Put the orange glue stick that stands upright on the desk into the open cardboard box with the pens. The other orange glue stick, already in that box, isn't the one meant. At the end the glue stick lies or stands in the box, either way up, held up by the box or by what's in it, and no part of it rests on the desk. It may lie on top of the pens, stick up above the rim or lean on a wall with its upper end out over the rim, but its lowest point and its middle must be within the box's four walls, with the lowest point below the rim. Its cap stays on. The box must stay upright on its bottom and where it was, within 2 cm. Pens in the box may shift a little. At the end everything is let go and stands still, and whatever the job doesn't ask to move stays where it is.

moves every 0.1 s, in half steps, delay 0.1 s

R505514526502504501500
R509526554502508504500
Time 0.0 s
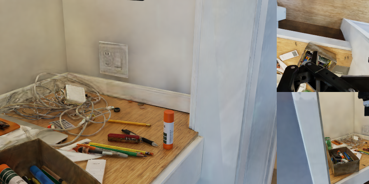C520 R501505314500600505465505407088e618439284

R516548599502516507500
R524562635504520508500
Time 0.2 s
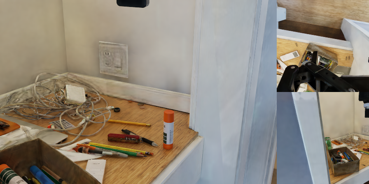C520 R501507317500600505462504407088e618439284

R530572654506522509500
R533576659506522509500
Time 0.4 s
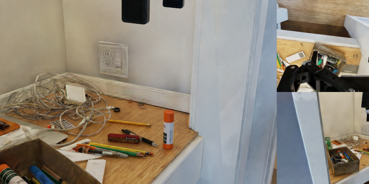C520 R502512327498600505457504410088e618438284

R532578658507522510500
R530578657507522510500
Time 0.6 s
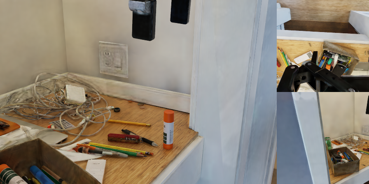C520 R505518339496600506451504413088e616438284

R529578656507522508500
R527576657507522508500
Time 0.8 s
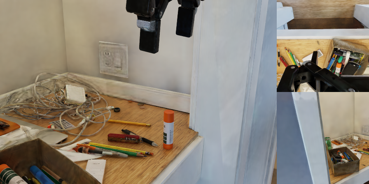C520 R507523350494599508445503416088e614437285

R527576657507522508500
R526578659507522508500
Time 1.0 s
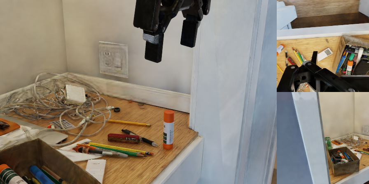C520 R509529361492599510440503420088e610436287

R526580659505522506500
R525580661505522506500
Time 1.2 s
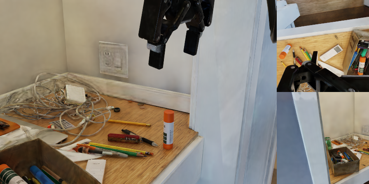C520 R511535372490599512435503424088e605434291

R524580662505522506500
R523578667505522506500
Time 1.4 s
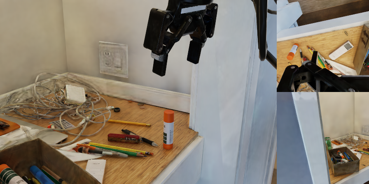C520 R514541383489598514430502429088e600433296

R521576670507524508500
R520578672506528509500
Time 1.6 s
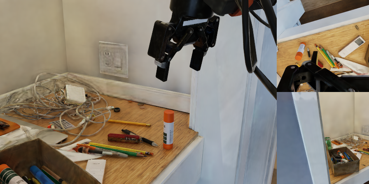C520 R516546394487598515425501434088e595432303

R516582669507524508500
R514584665505518506500
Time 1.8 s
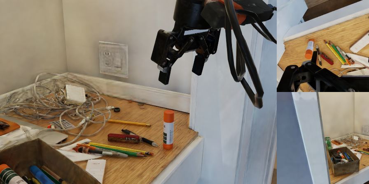C520 R519553408486597519419500441088e587433313

R508592650506512505500
R500598637506510505500
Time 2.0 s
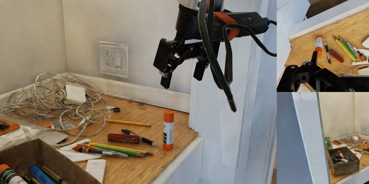C520 R520558416485597520418499443088e583434319

R491594606505508504500
R486588579505506504500
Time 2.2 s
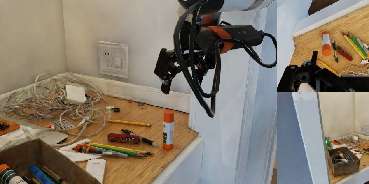C520 R521565424485596522416499446088e577437327

R485558551
R488530533
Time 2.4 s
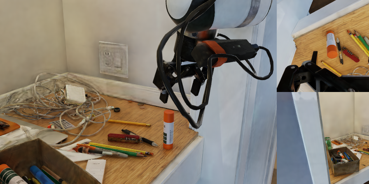C520 R521572429485596523415499448088e573440333

R489506522
R491492518
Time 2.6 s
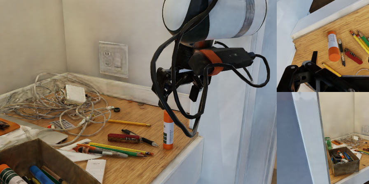C520 R520575430485596523415500448088e571442335

R494488515
R493490512
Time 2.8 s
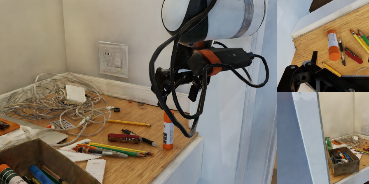C520 R520575431485596523415500448088e571442336

R496494509
R498498506
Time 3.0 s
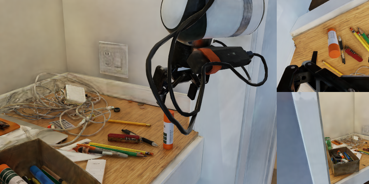C520 R519574432484596524415499448088e571442336

hold
hold
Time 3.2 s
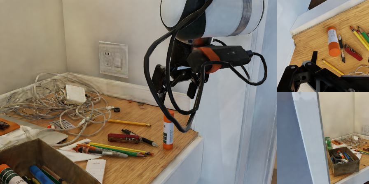C520 R519574432484596524415499448088e571442336

hold
hold
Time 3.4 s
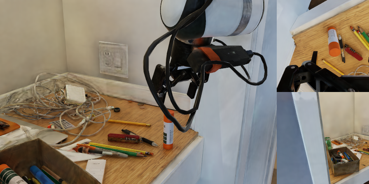C520 R519574432484596524415499448088e571442336

R498520506
R496538515
R495562526500498497500
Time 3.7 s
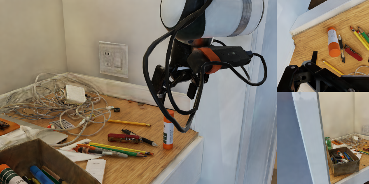C520 R519575432484596524415499448088e570443337

R493582537
R492572534
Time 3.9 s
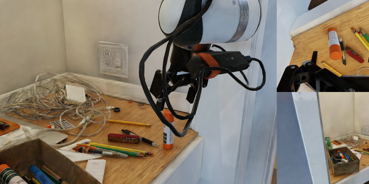C520 R519579434484596523415499447088e569445339

R489572534
R486570532
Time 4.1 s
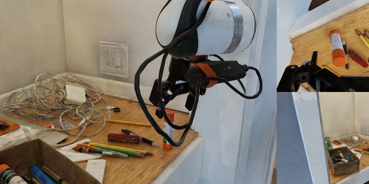C520 R519586436485596523415500447088e566449344

R486562529
R487556525
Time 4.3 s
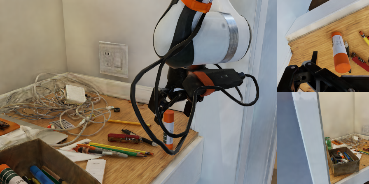C520 R518589437485596523415500447088e564451347

R490542520502500501460
R492528517502500501460
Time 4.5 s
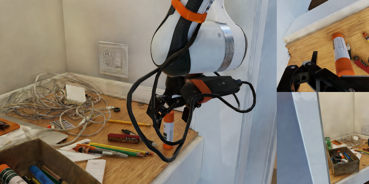C520 R517594439485596523415500447087e563454350

R494514511502500501460
R497504508502500501460
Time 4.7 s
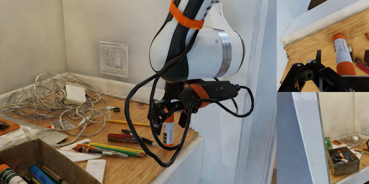C520 R517596440485596523415499447071e562456352

R496498505502500501460
R498496503503500500460
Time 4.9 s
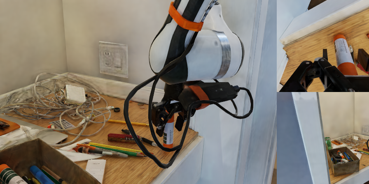C520 R517597440485596523415499447052e562457352

R498496503501500498460
R499498502501500498463
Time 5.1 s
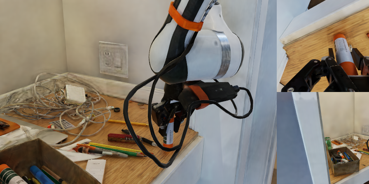C520 R517597440485596523415499447033e562457352

R499498502501500498472
R500498500501500498473
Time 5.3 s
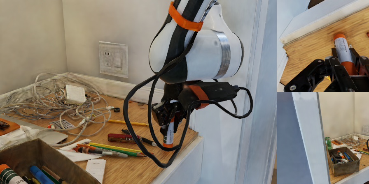C520 R517597440484596524415499447027e562457352

R500476500498498496473
R500452500494498495473
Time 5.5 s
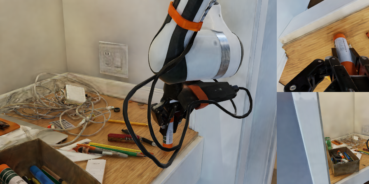C520 R516597440485596524415499447027e562456352

R486420482486496489490
R473390463479496484490
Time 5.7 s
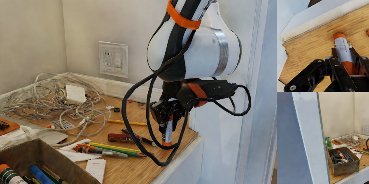C520 R515594441486597522416500446027e561455350

R457390443479496484490
R449404432481498486490
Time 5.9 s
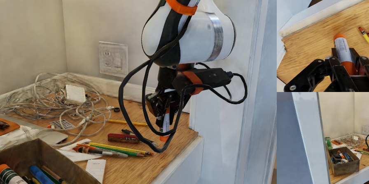C520 R513588439488598518417500445027e561453348

R454430428484498485490
R458450429485500484490
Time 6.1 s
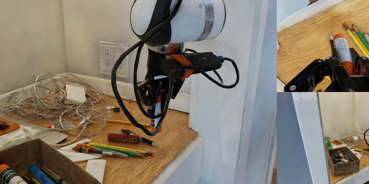C520 R507581435490599513418499443027e561450343

R460458433486500485490
R462458437486500485490
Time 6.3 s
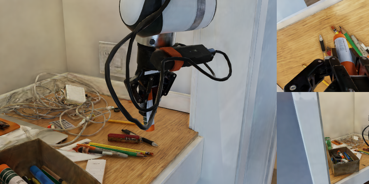C520 R502578429492599510418499442027e561449341

R461454439486500485490
R459450437486500485490
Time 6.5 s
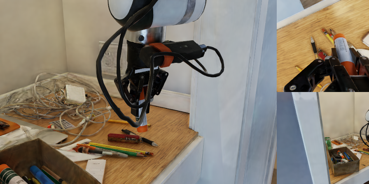C520 R497576425494600506419499441027e559448339

R458450439486500485490
R457450438486500485490
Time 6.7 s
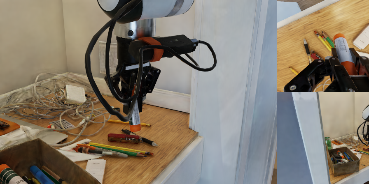C520 R493573420497600503419499441027e558448338

R457450438488500483490
R460452443489500484490
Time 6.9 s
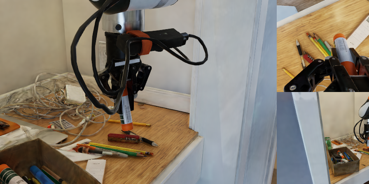C520 R488571415499600499420499440027e557448336

R475462459492502487490
R482468467494502488490
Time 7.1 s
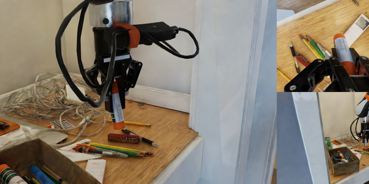C520 R484568411501600496421499439027e556448335

R487474473494502488490
R491478476494502488490
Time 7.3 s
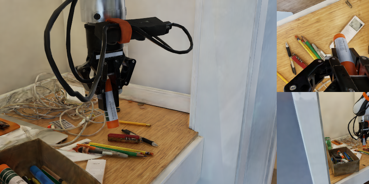C520 R481566408503600494421499439027e556448335

R491480478496502489490
R493484482496502489490
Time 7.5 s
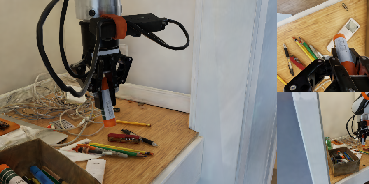C520 R480564406504600493421499439027e555448334

R495488486497502490490
R496490489497504490490
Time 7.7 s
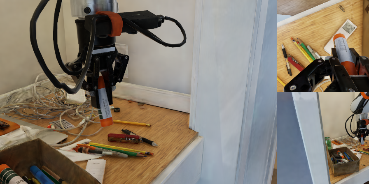C520 R478563405504600492421498438027e555448334

R496490489497504490490
R496490489497504490490
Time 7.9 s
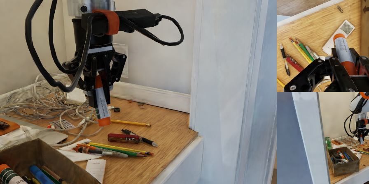C520 R477562404505599491422499438027e555448334

R497490490497502490490
R502492494499504492490
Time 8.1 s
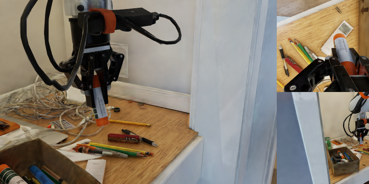C520 R476562403506599491422499438027e554449334

R507494498499504492490
R510496500500504493490
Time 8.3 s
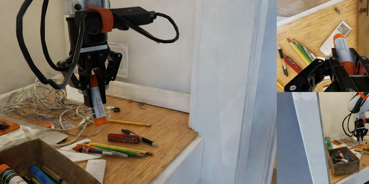C520 R476562402506599490422499438027e554449334

R510496500500504493490
R510496500500504493490
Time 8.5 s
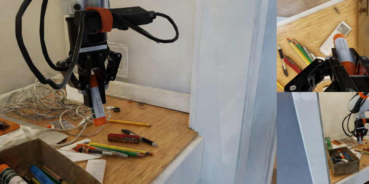C520 R476562402506599490422499438027e554449334

R509496502500502493490
R506498502
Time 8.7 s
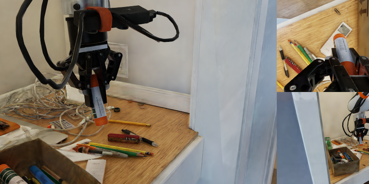C520 R476561402508599490421500439027e553449334

R503498502
hold
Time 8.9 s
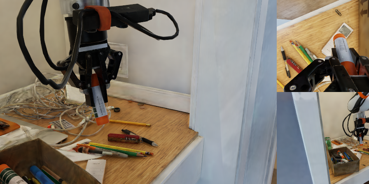C520 R477561402509599490421501439027e553449334

hold
hold
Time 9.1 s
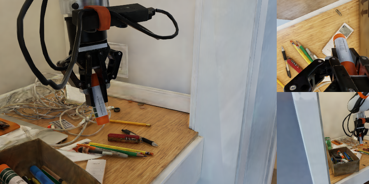C520 R477561402510599490421502439027e553449334

hold
hold
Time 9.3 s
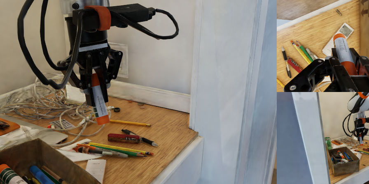C520 R477561402510599490421502439027e553449334

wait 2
R482500481497500498490
R463502463494498495490
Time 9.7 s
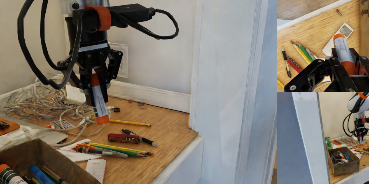C520 R477561402510599490421502439027e553449334

R442502447489498494490
R428504436488498493490
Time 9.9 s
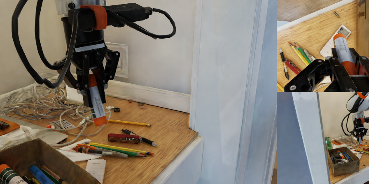C520 R475561399511599488421502438027e552450334

R422506434488498493490
R417510434486500492490
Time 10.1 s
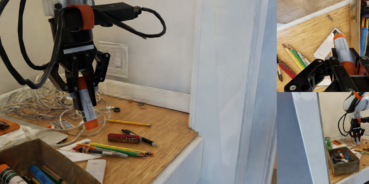C520 R469561393514598485422502437027e549452335

R416512432486500492490
R416514435483500492490
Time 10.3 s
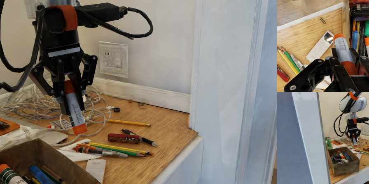C520 R465561390516597484423502437027e546454335

R420528440482500491490
R423542443480500490490
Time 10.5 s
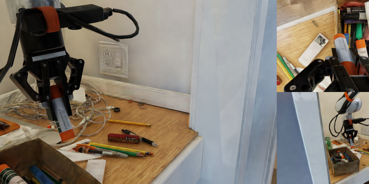C520 R460562385519596480423502436027e543458335

R431548451480500490490
R447568468480498490490
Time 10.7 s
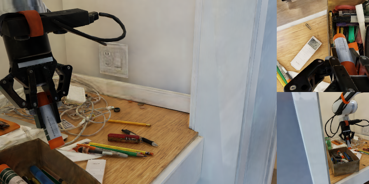C520 R456564381523595476424502435027e539462337

R460584480480498490490
R471572489483500492490
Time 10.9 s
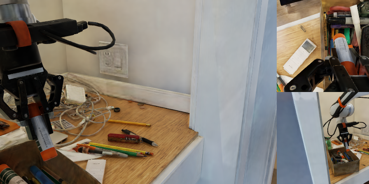C520 R454569378526593473424502435027e535468338

R476574492485500496490
R478572493487500500490
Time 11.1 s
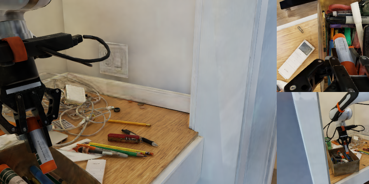C520 R453575378529591470424503435027e531474340

R480562493490500503490
R483554492492498504490
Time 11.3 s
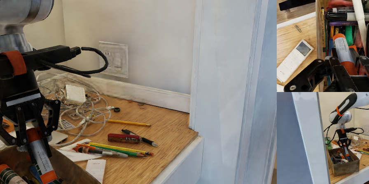C520 R453580378530590468424503435027e529479342

R483538492494498505490
R480524493495498506490
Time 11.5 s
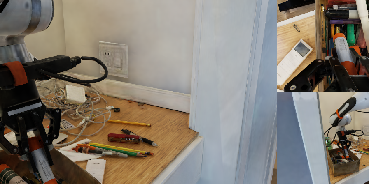C520 R453584378531589467424502435027e528481342

R486522495496498505490
R489520494496498505490
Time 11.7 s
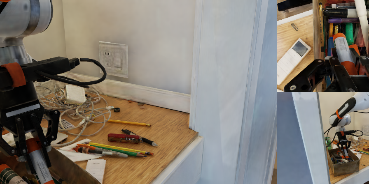C520 R452584378531589467424502435027e528482343

R491518496496498505518
R491518496496498505518
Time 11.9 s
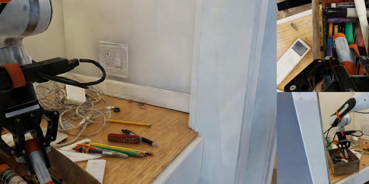C520 R452585378530589467424502435027e528482343

R491518496496498505518
R490516497496500505511
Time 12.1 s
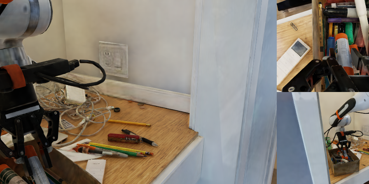C520 R452586377531589467425501434038e528483343

R490480500501500506500
R492442501505500506500
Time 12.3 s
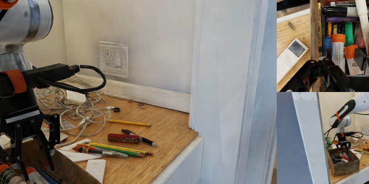C520 R451587377530589466425500434045e528483343

R495392504513500512500
R500354500520500517500
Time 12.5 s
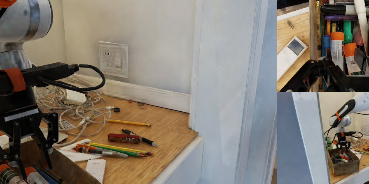C520 R449584378527590467425499434045e528481342

R509338494522500517540
R524336488524500515540
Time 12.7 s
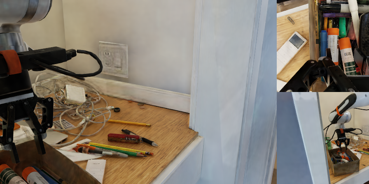C520 R447576379523593470425497434046e530477341

R532386484518502509540
R539436484513502502532
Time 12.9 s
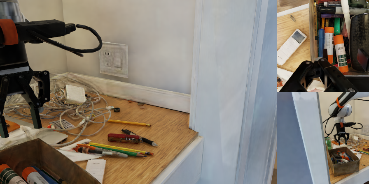C520 R446564379518595474425496434061e534469338

R538480486510502497522
R534502491506502495513
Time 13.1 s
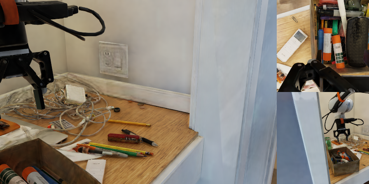C520 R447558378516596476425496434084e537464336

R528506493506502495500
R524500495506502495500
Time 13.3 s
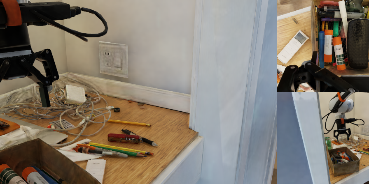C520 R448560378516596476425496434088e537463336

R522494494506502495500
R518492493
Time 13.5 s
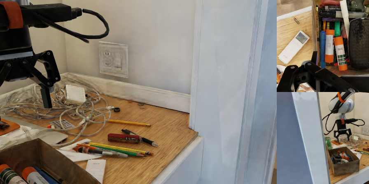C520 R448560378517596477425497434088e537463336

R515496494
R508500496
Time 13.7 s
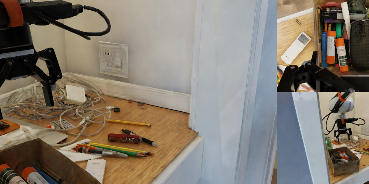C520 R450558378518596478425499434088e538461335

R504504501
R500506503
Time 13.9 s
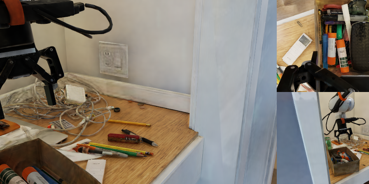C520 R451558377518596478425500434088e539460334

R498504503
R496502502
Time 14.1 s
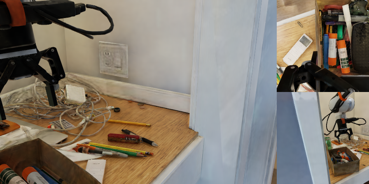C520 R451559377518596478424500434088e539460334

R494502501
R494502501
R494502501
R494502501
R494502501
R494502501
R494502501
R494502501
R494502501
R494502501
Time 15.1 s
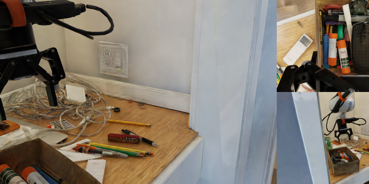C520 R451559377518596478424500435088e539460334

R494500501
hold
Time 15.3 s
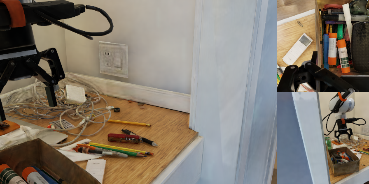C520 R451559377518596478424500435088e538461334

hold
hold
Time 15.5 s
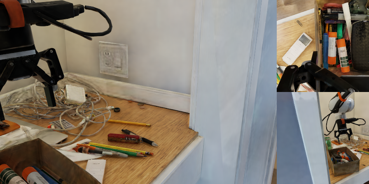C520 R450559378518596479424500434088e538461334

hold
R504498498
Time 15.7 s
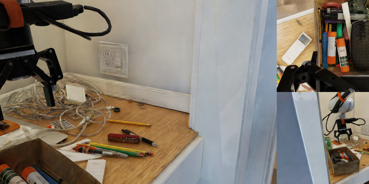C520 R450559378518596479425499434088e538461334

done
